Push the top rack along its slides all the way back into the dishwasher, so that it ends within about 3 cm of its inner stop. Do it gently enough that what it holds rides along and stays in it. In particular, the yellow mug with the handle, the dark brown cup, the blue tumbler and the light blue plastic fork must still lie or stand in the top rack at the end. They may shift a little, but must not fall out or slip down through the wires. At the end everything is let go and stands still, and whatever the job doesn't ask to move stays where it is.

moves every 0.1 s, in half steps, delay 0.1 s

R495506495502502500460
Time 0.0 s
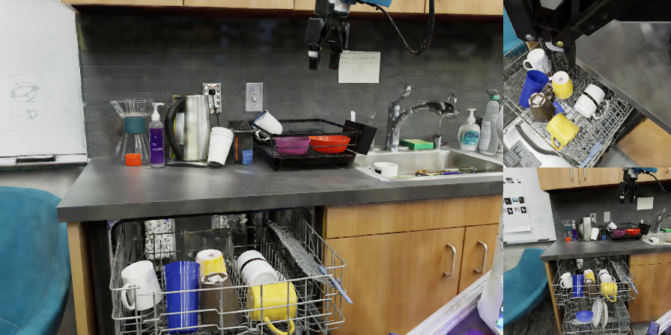C513 R540500499492599507439500420088e623434402

R491514492505506503460
R479532481513512505460
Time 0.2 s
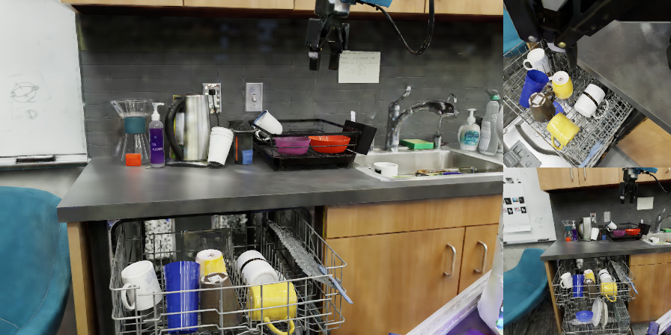C513 R539501499492599507439500421076e623434402

R470548469521520508463
R463566454528528512472
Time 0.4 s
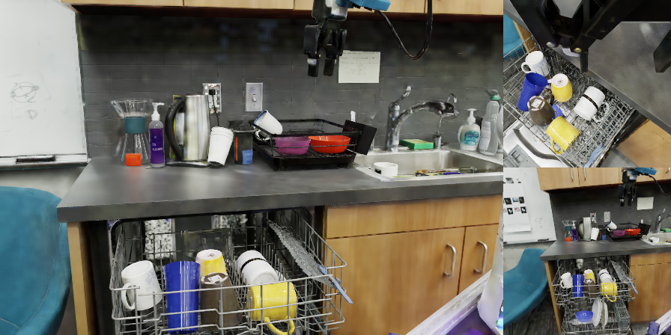C513 R536504498490599510436502423056e623434401

R460580445534532513482
R461588439538536514492
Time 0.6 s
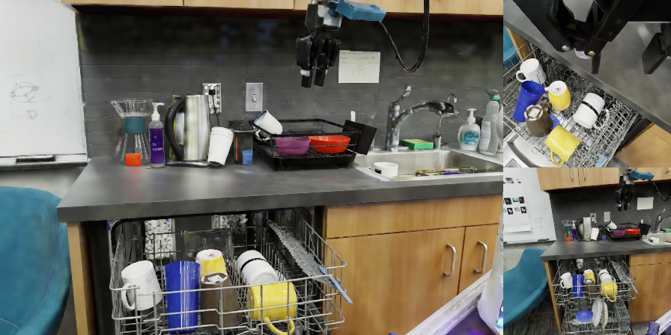C513 R531510495488598518431505428038e623435398

R464594437540536514500
R466598438540538514500
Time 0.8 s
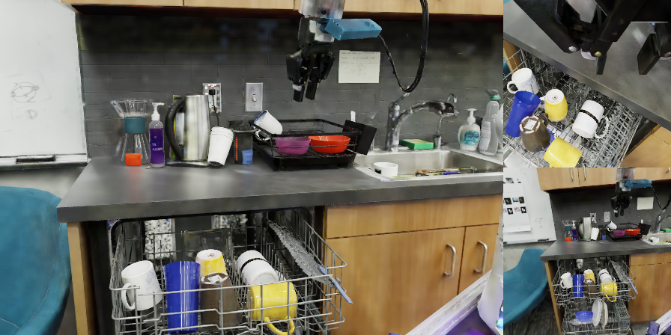C513 R526517490487595528425509435038e623436394

R465600442540538516500
R466600446538536516500
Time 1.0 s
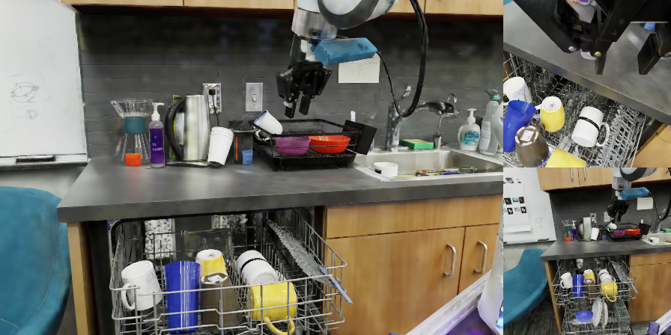C513 R522525485486592538419511443038e621436390

R467598452538534516500
R468594459534532513500
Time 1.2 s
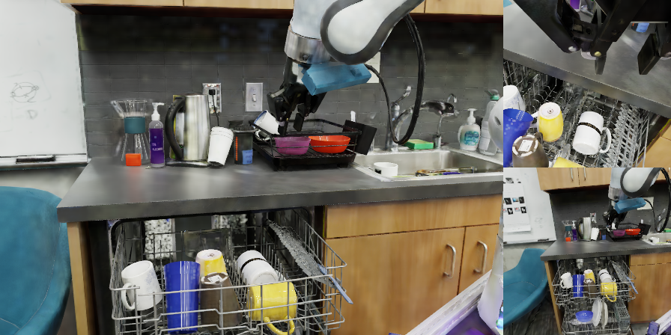C513 R519533480487587547414513451038e617437386

R463592462532532513500
R460592465530530514500
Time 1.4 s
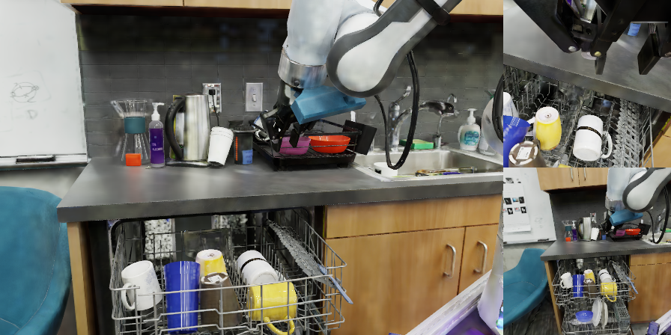C513 R516541476488582555410515459038e611438382

R456592466528528514500
R456594466526528513500
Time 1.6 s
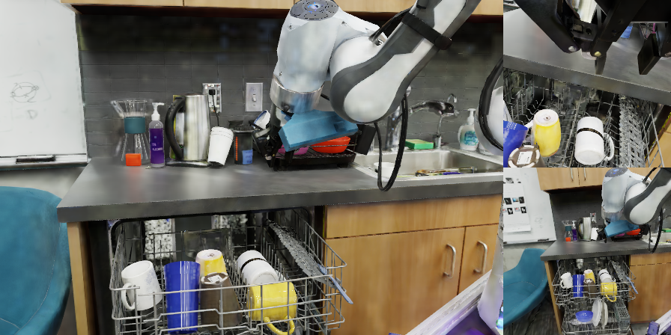C513 R513549472490578562407514467038e603441378

R451592468526526511500
R445594468530526512500
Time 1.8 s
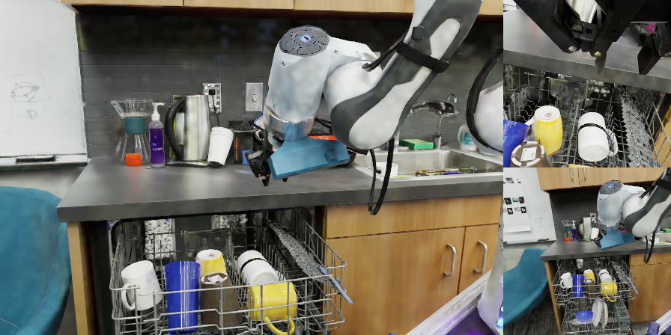C513 R510558468492575565404513474038e595444375

R439598469534526513500
R439604471536526513500
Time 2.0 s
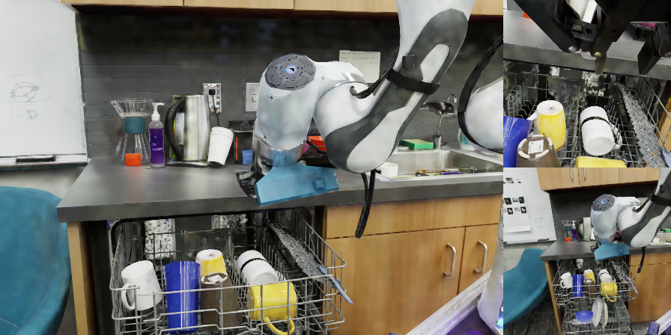C513 R506566464494572569403511480038e586449371

R438610473538528512500
R440614475539528510500
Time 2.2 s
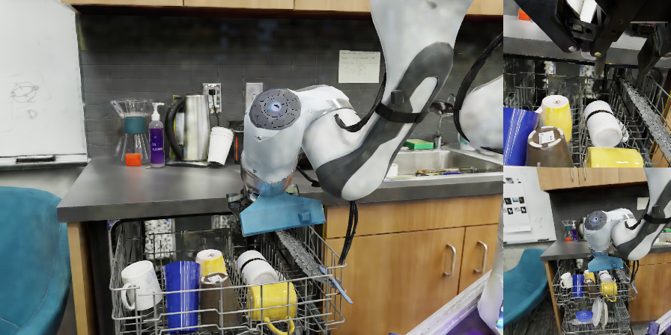C513 R503575460497568573401509487038e579456365

R438618475539528508500
R435624477537524508500
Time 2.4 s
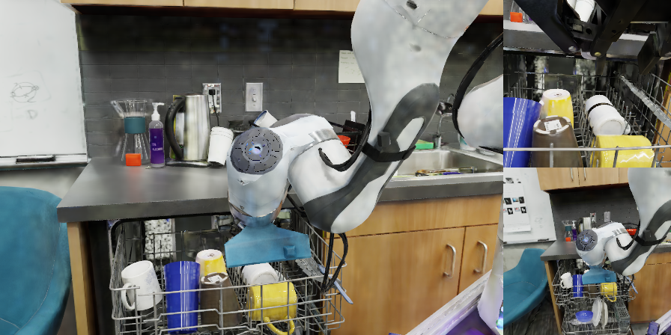C513 R500584456501563578400507495038e572466360

R433630476537524510500
R435632479533520509500
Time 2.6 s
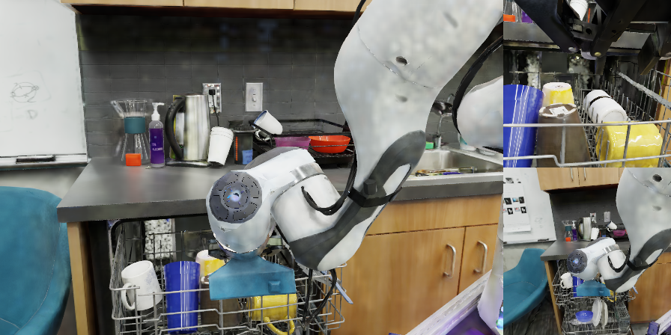C513 R496593453504558582400506501038e567477355

R435632479531520508500
R442618482527516506500
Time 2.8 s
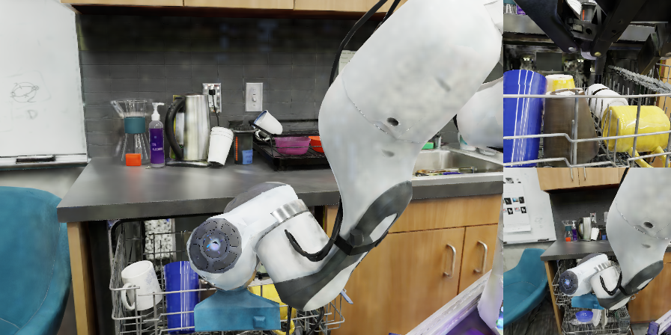C513 R493602450507553585400504506038e563488352

R446604485524514505500
R455580491518510504500
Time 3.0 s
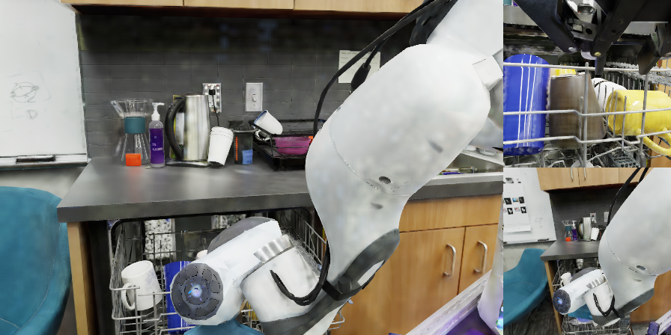C513 R490610448509548587400502510038e560497351

R464558495511508504500
R474534499507506504500
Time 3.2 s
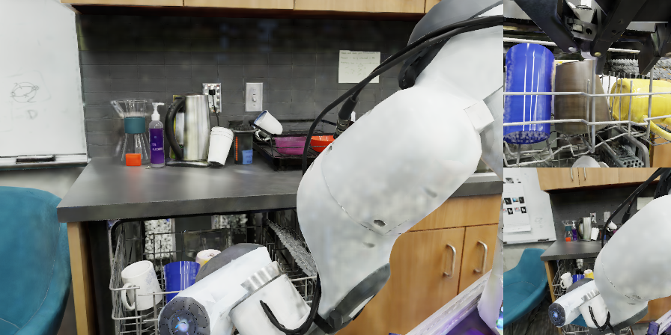C513 R488615447510546588401501511038e559504351

R482518500506506501500
R488510500504506501500
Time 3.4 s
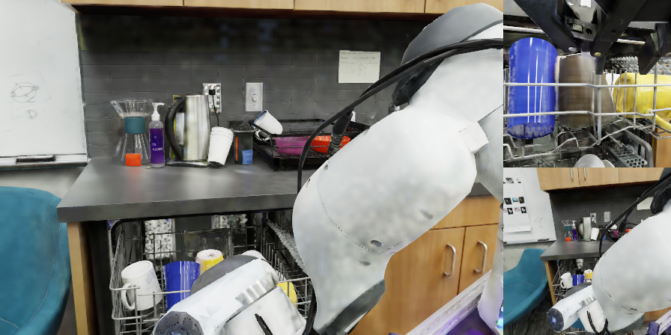C513 R487617447510545589401500511038e558506351

R490508500
R494508501
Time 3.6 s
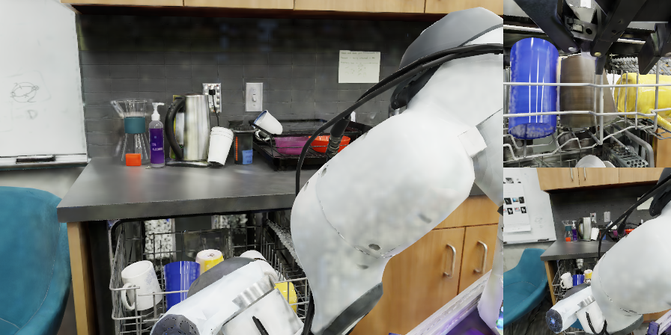C513 R486616447510544589401500511038e558507351

R494508501
R494508501
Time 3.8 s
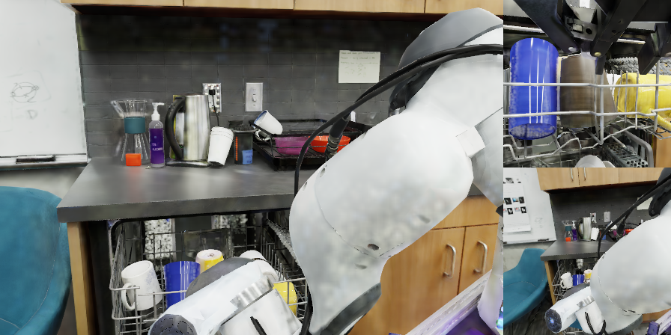C513 R486617447511544589401500513038e557507351

R496506501
R498504500
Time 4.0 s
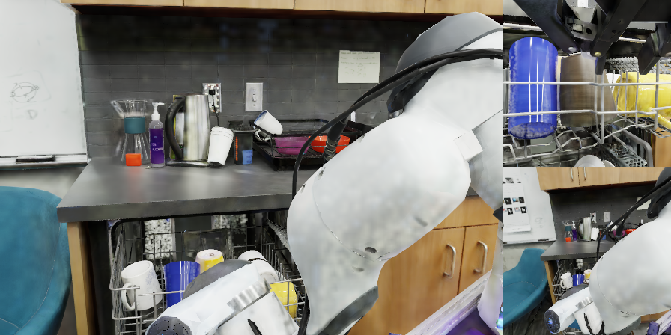C513 R486617447512544589401500513038e557508352

hold
hold
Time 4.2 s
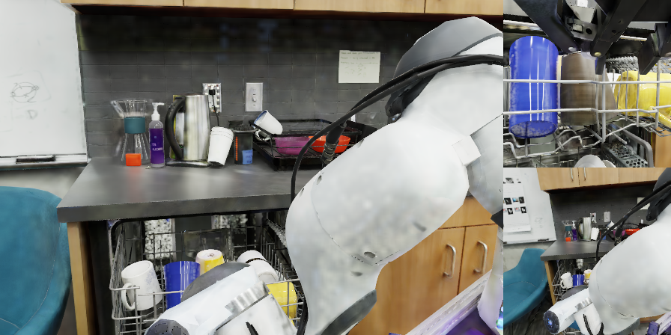C513 R486618447512544589401500514038e557509352

hold
hold
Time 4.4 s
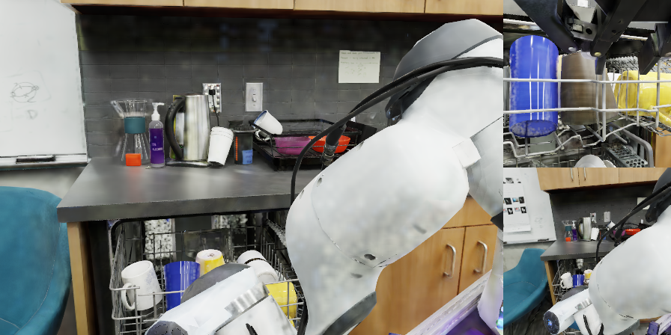C513 R486618447512543589401500514038e557509352

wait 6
R501498506
R499498514
R497498534
R495500556
R493502574
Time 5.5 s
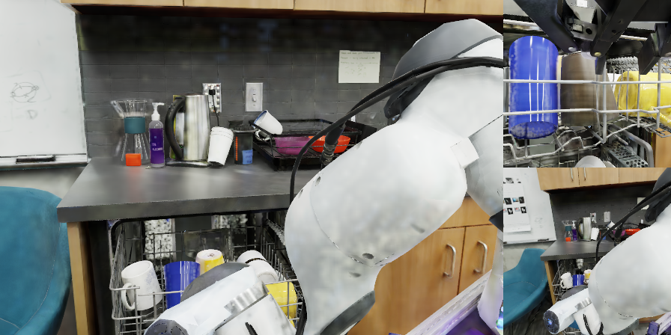C513 R486617449513543589401500515038e556509353

R487506583
R487506575498494498500
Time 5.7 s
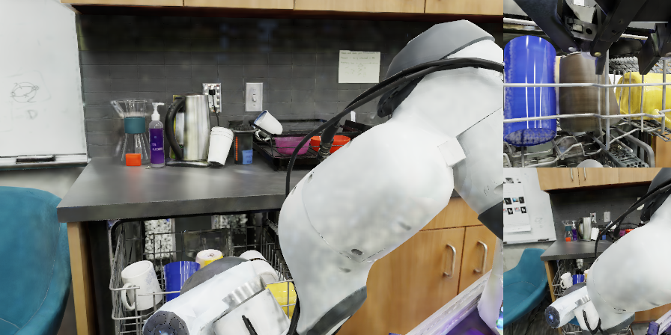C513 R486617455514544589401499516038e554510354

R486506560498492498500
R488506540498492498462
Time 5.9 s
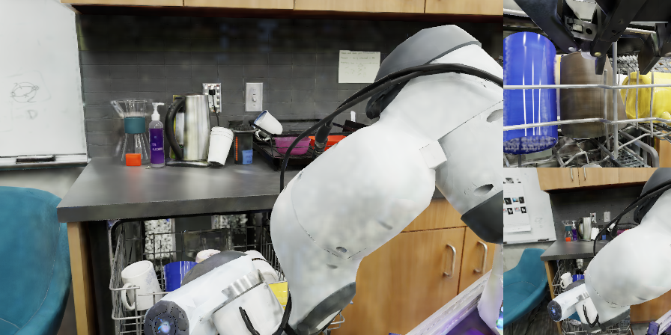C513 R485618460514544589401499517038e552511356

R489504524498492498462
R491504516501492496465
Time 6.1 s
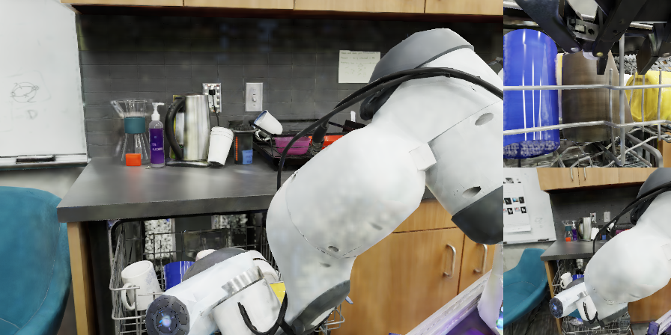C513 R485618462514544589401498516025e552511357

R491504514501492496476
R490504520501492496485
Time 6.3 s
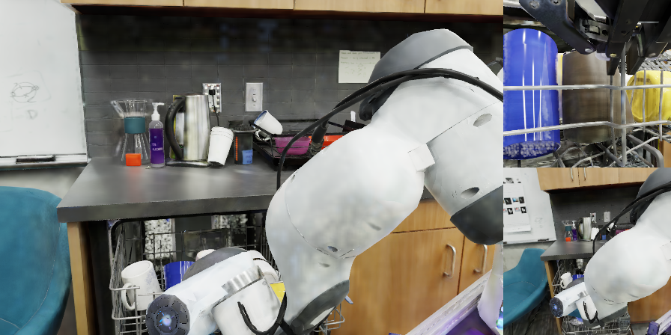C513 R485618462514544589401499516006e551511357

R486502528499492496495
R483504545498492498495
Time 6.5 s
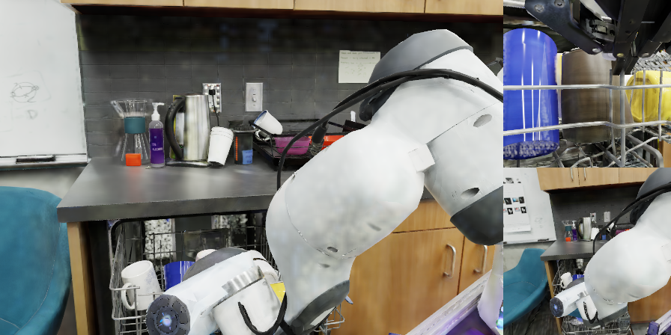C513 R485618462514544589401499517006e551511357

R479504563498492498495
R473504591500492498495
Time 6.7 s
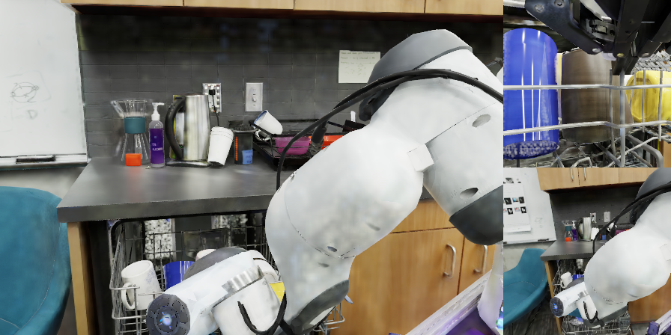C513 R485618463514544589401499516006e551512358

R469504610500492498495
R467504624500494498495e451532561
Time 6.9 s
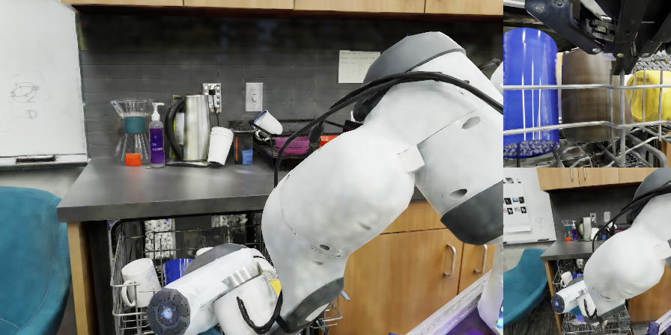C513 R484618468514545588401499516006e549513360

R465504630501494496495e449534569
R470504608503494496495
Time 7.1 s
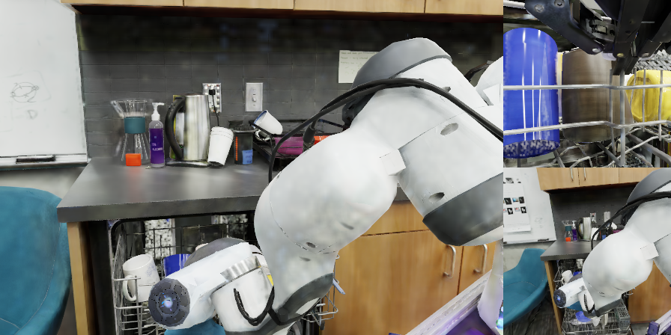C513 R482618476514545588401499516006e546514364

R470504606503492496495
R471502604503492496495
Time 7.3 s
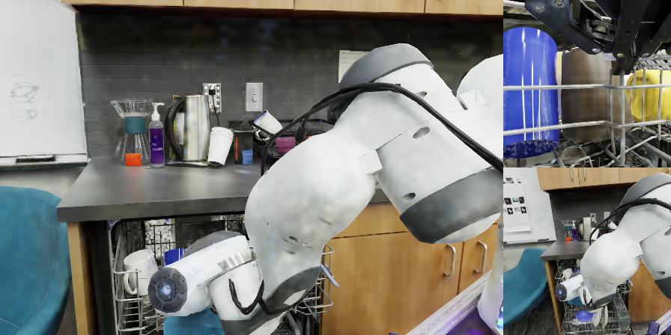C513 R481618483514545588401499517006e543515368

R474502587503492496495
R473504594503492496495
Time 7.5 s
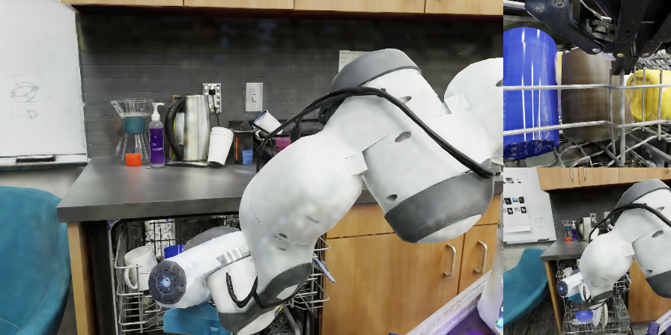C513 R479618488514545588401499517006e541516371

R471504602503492496495
R473504591503492496495
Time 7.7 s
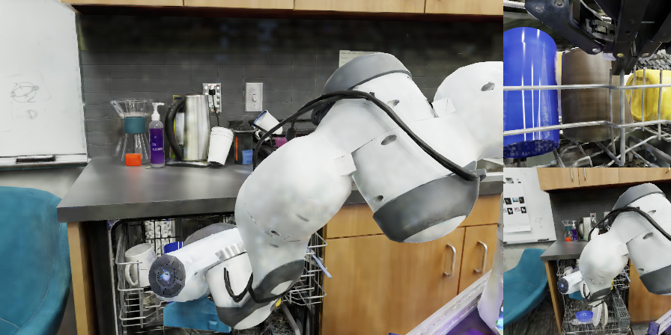C513 R478618493514546588401499517006e539518374

R471504600503492496495e469522573
R470504608503492496495e467522581
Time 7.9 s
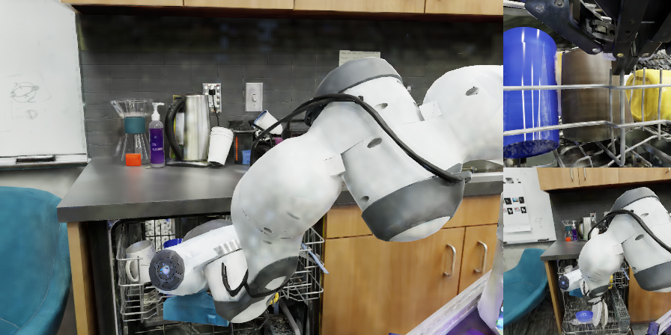C513 R477618498514546588401499517006e537518378

R473504594503492496495
R471504600503492496495
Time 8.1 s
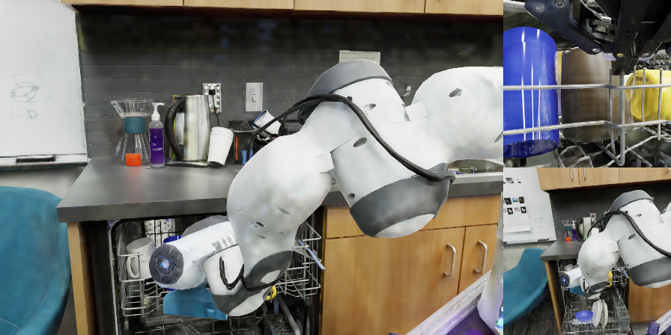C513 R476618504514546588401499517006e535519383

R471504604503492496495
R473504591505492497495
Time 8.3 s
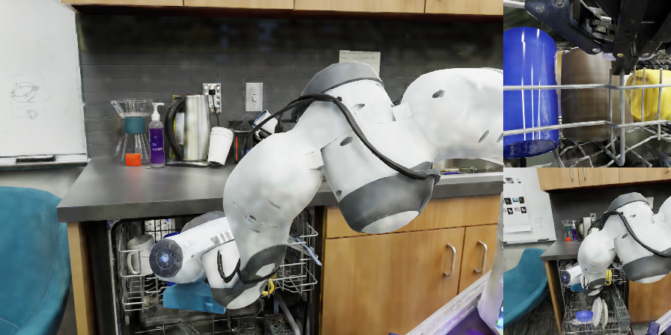C513 R475618510515546588401499517006e534520388

R472504598505490497495
R470504606505490497495e484524591
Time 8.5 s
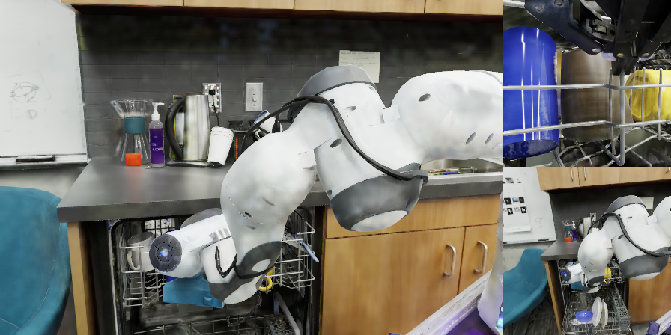C513 R474618515515546588401499517006e533521392

R473504592503490496495e485518583
R472504596503492496495
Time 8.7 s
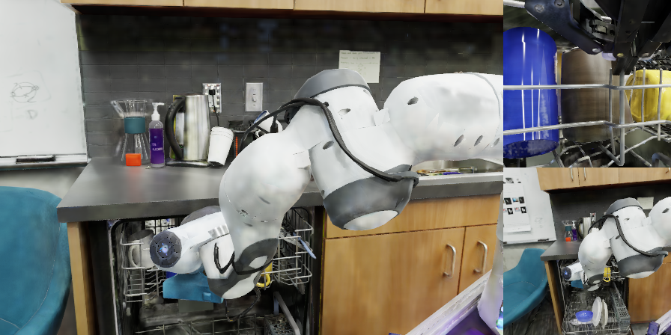C513 R473618520514545588401500516006e532522396

R473504591502492498495
R475504585502492498495
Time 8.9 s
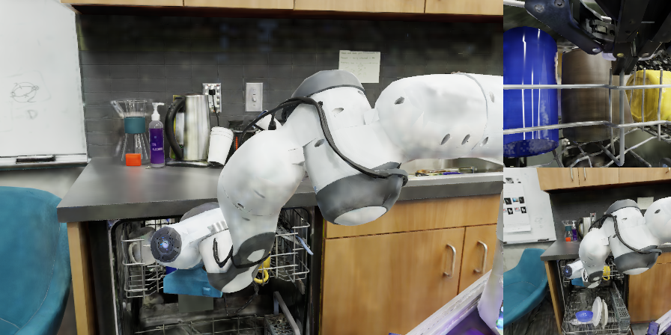C513 R472618526514545588401499516006e531522401

R478504567502492498495
R480504559502492498495
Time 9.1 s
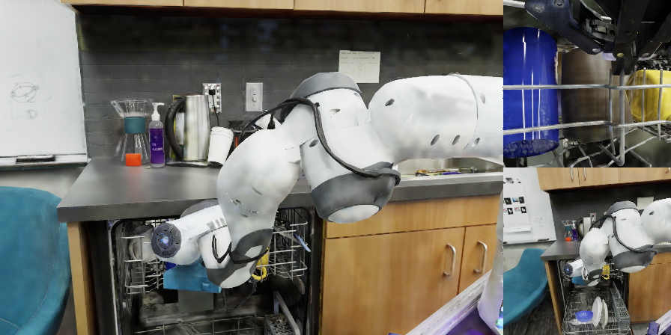C513 R471618530514545588401499516006e531523405

R481504553503492496495e499508557
R482504549503492496495e499506557
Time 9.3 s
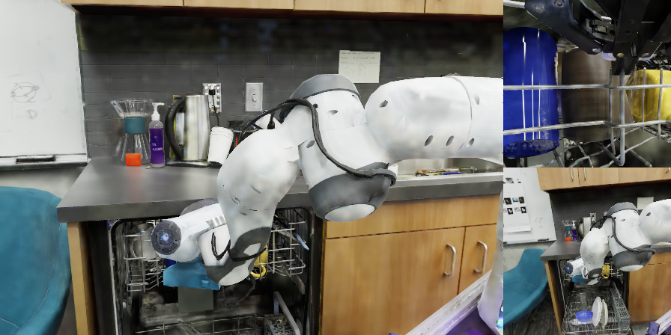C513 R470618533514545588401499516006e530524408

R482504547502494498495
R483504542
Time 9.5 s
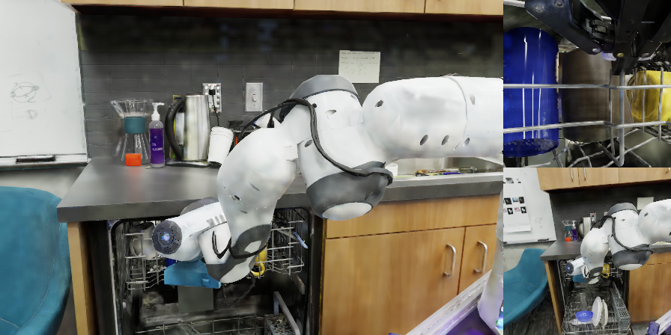C513 R470618535513544589401500515006e530524411

R485504536
R485504534
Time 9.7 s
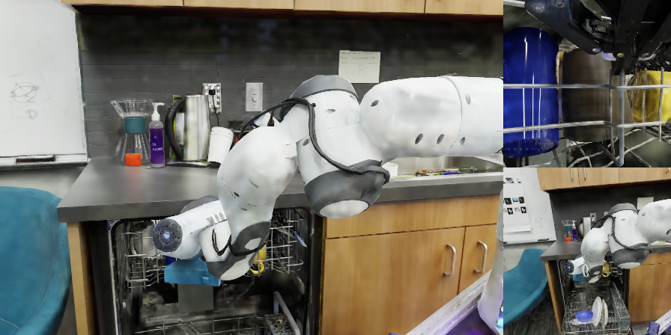C513 R469618537513545588401500515006e530524413

R485504532
R486504528e501498543
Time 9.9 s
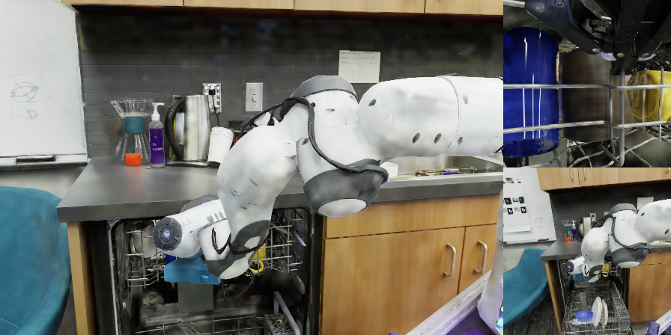C513 R469618538513545588401500515006e530524414

R487504524e502498539
R488504520
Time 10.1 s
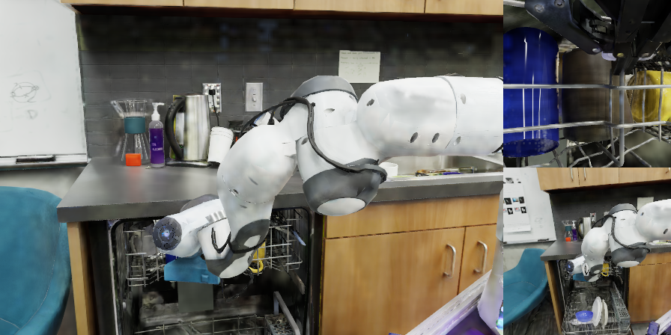C513 R469618539513544589401500515006e530524415

R489504516
R489504512
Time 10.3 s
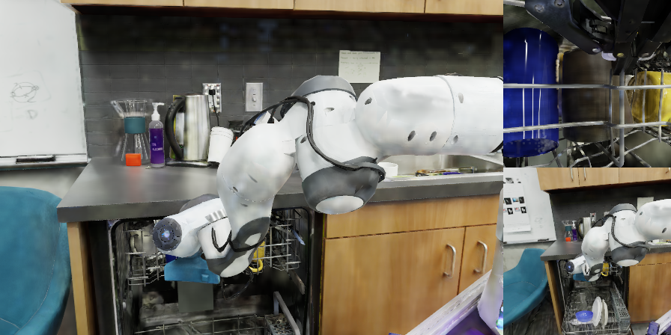C513 R469618540513544589401500515006e531524417

R490504508
R490504508
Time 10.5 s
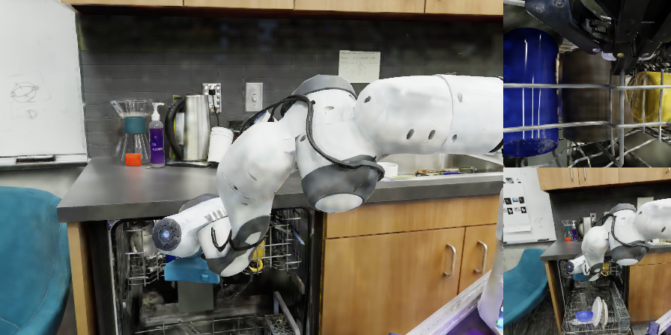C513 R469618540513544589401501515006e531524417

R490504508
R490504508
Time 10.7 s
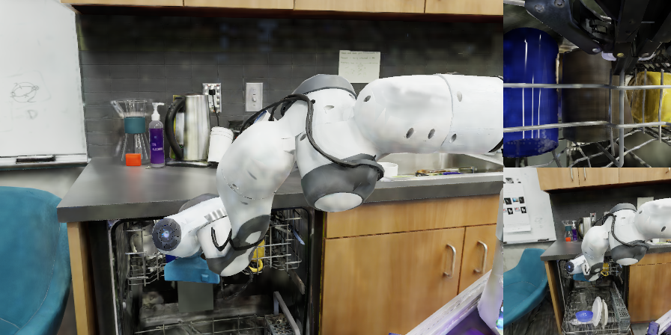C513 R469618540513544589401501515006e530524417

R490504508
R490504508
R490504508
R490504508
R490504508
R490504508
R491504506500496502540
R491504504500496502540
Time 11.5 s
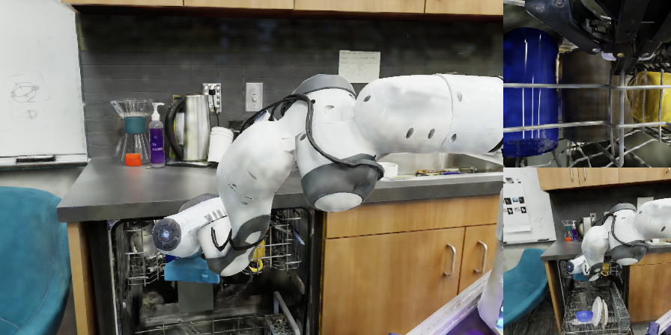C513 R469618540513544589401501515008e531524417

R496504491500496502540
R502504472500498502540
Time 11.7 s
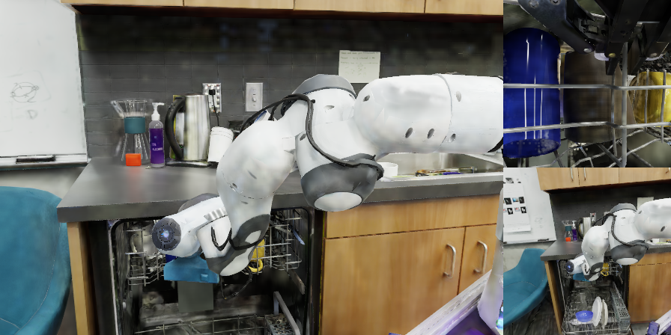C513 R468618541513544589401500514027e531524418

R512504431500498500540
R522502394500498500540e496458411
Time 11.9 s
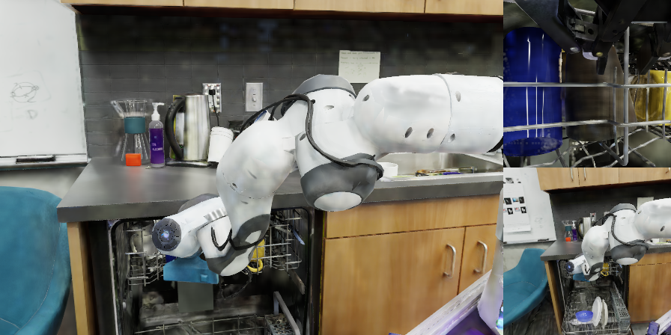C513 R467619539512544589401500514045e530524417

R533496368500498498540e499448385
R544490354498500498535
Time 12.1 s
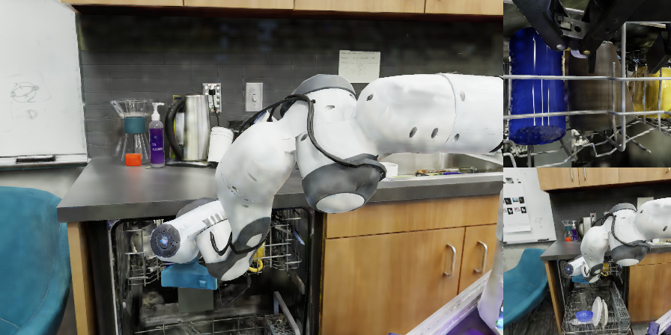C513 R467620531511543589401499512063e530522411

R549484377498502498526
R550482406498504498517
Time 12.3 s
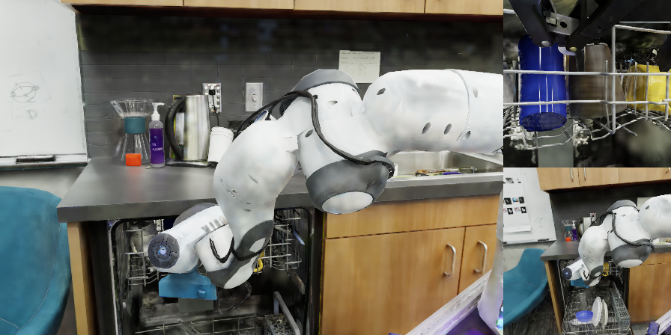C513 R467621521510544589401499511081e530520404

R548482446498504498508
R544486474
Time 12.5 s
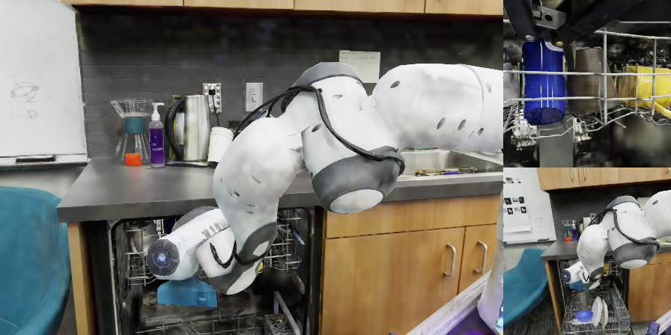C513 R468620516510544589401499511089e531518400

R539488490
R532490492
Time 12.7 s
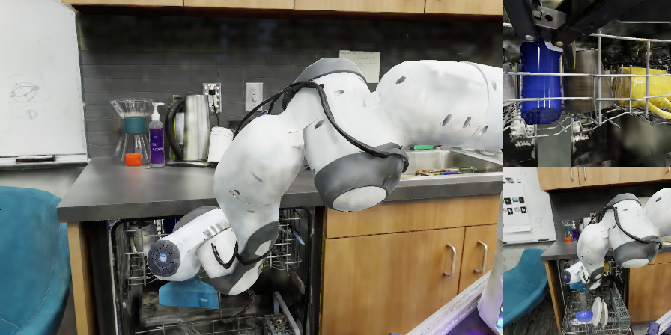C513 R470619516510544589401500512089e531517399

R527490489
R523492488
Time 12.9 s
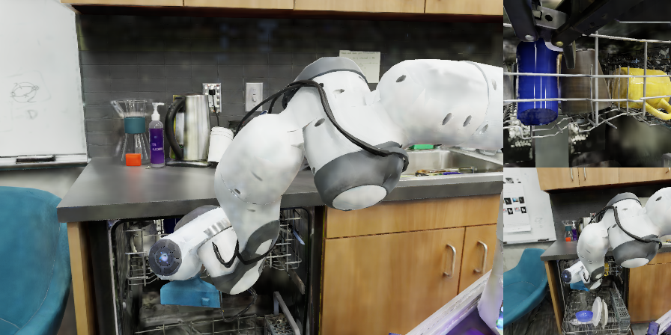C513 R470619516511544589401500512089e531517399

R521492488
R517494489
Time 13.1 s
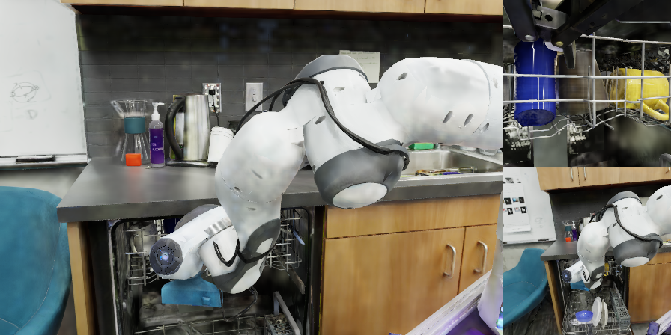C513 R472619515511544589401500513089e531516398

R511498494
R506500499
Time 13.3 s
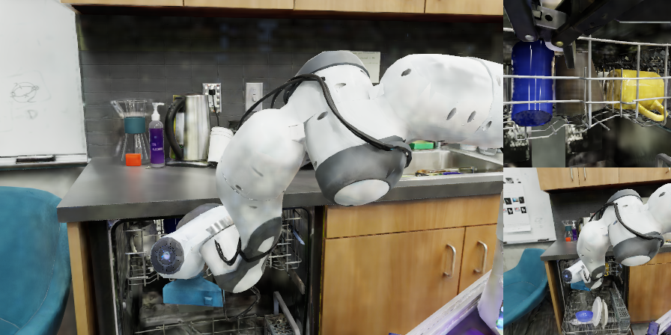C513 R473618514512544589401500513089e531515397

hold
R499500506
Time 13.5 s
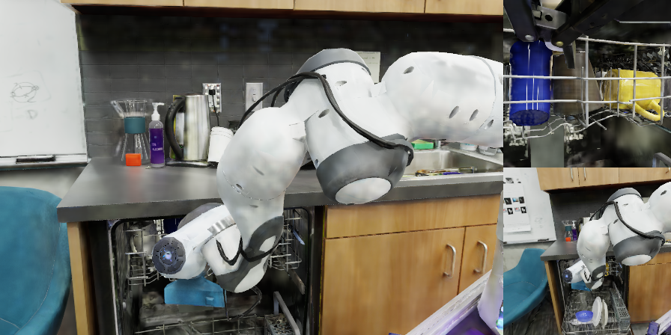C513 R474618514512544589401501513089e531514396

R495500505
R495500505
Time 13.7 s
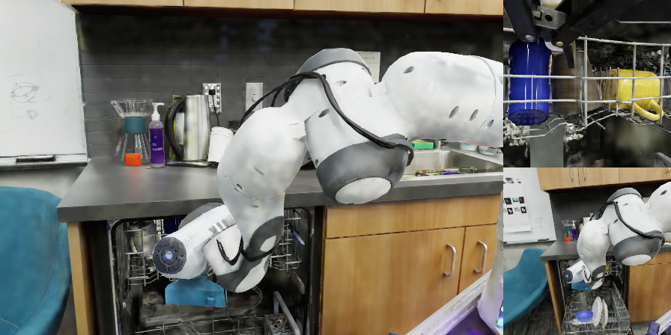C513 R473618514512544589401500513089e531514397

R495500505
R495500505
R495500505
R495500503
R495502503
R495502503
R495502503
R495502503
R495502503
R498502502
hold
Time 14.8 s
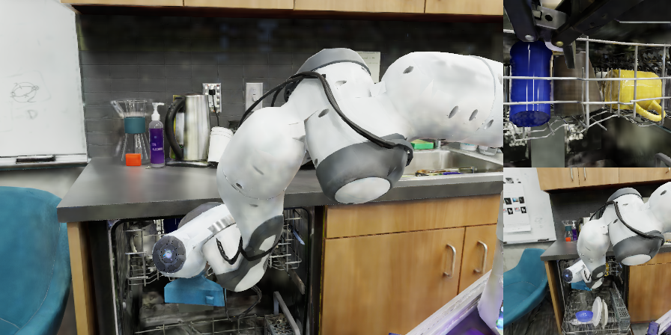C513 R473618514512544589401500513089e531514397

hold
hold
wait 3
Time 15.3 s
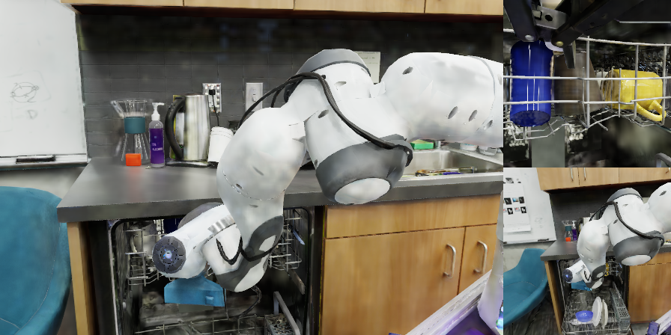C513 R473618514511544589401500513089e531514397

hold
hold
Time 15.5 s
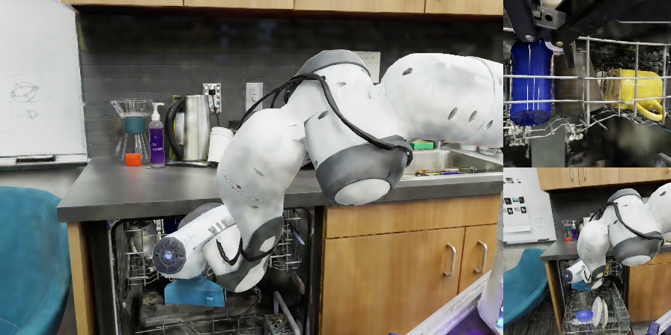C513 R473618514511544589401500513089e531515397

done
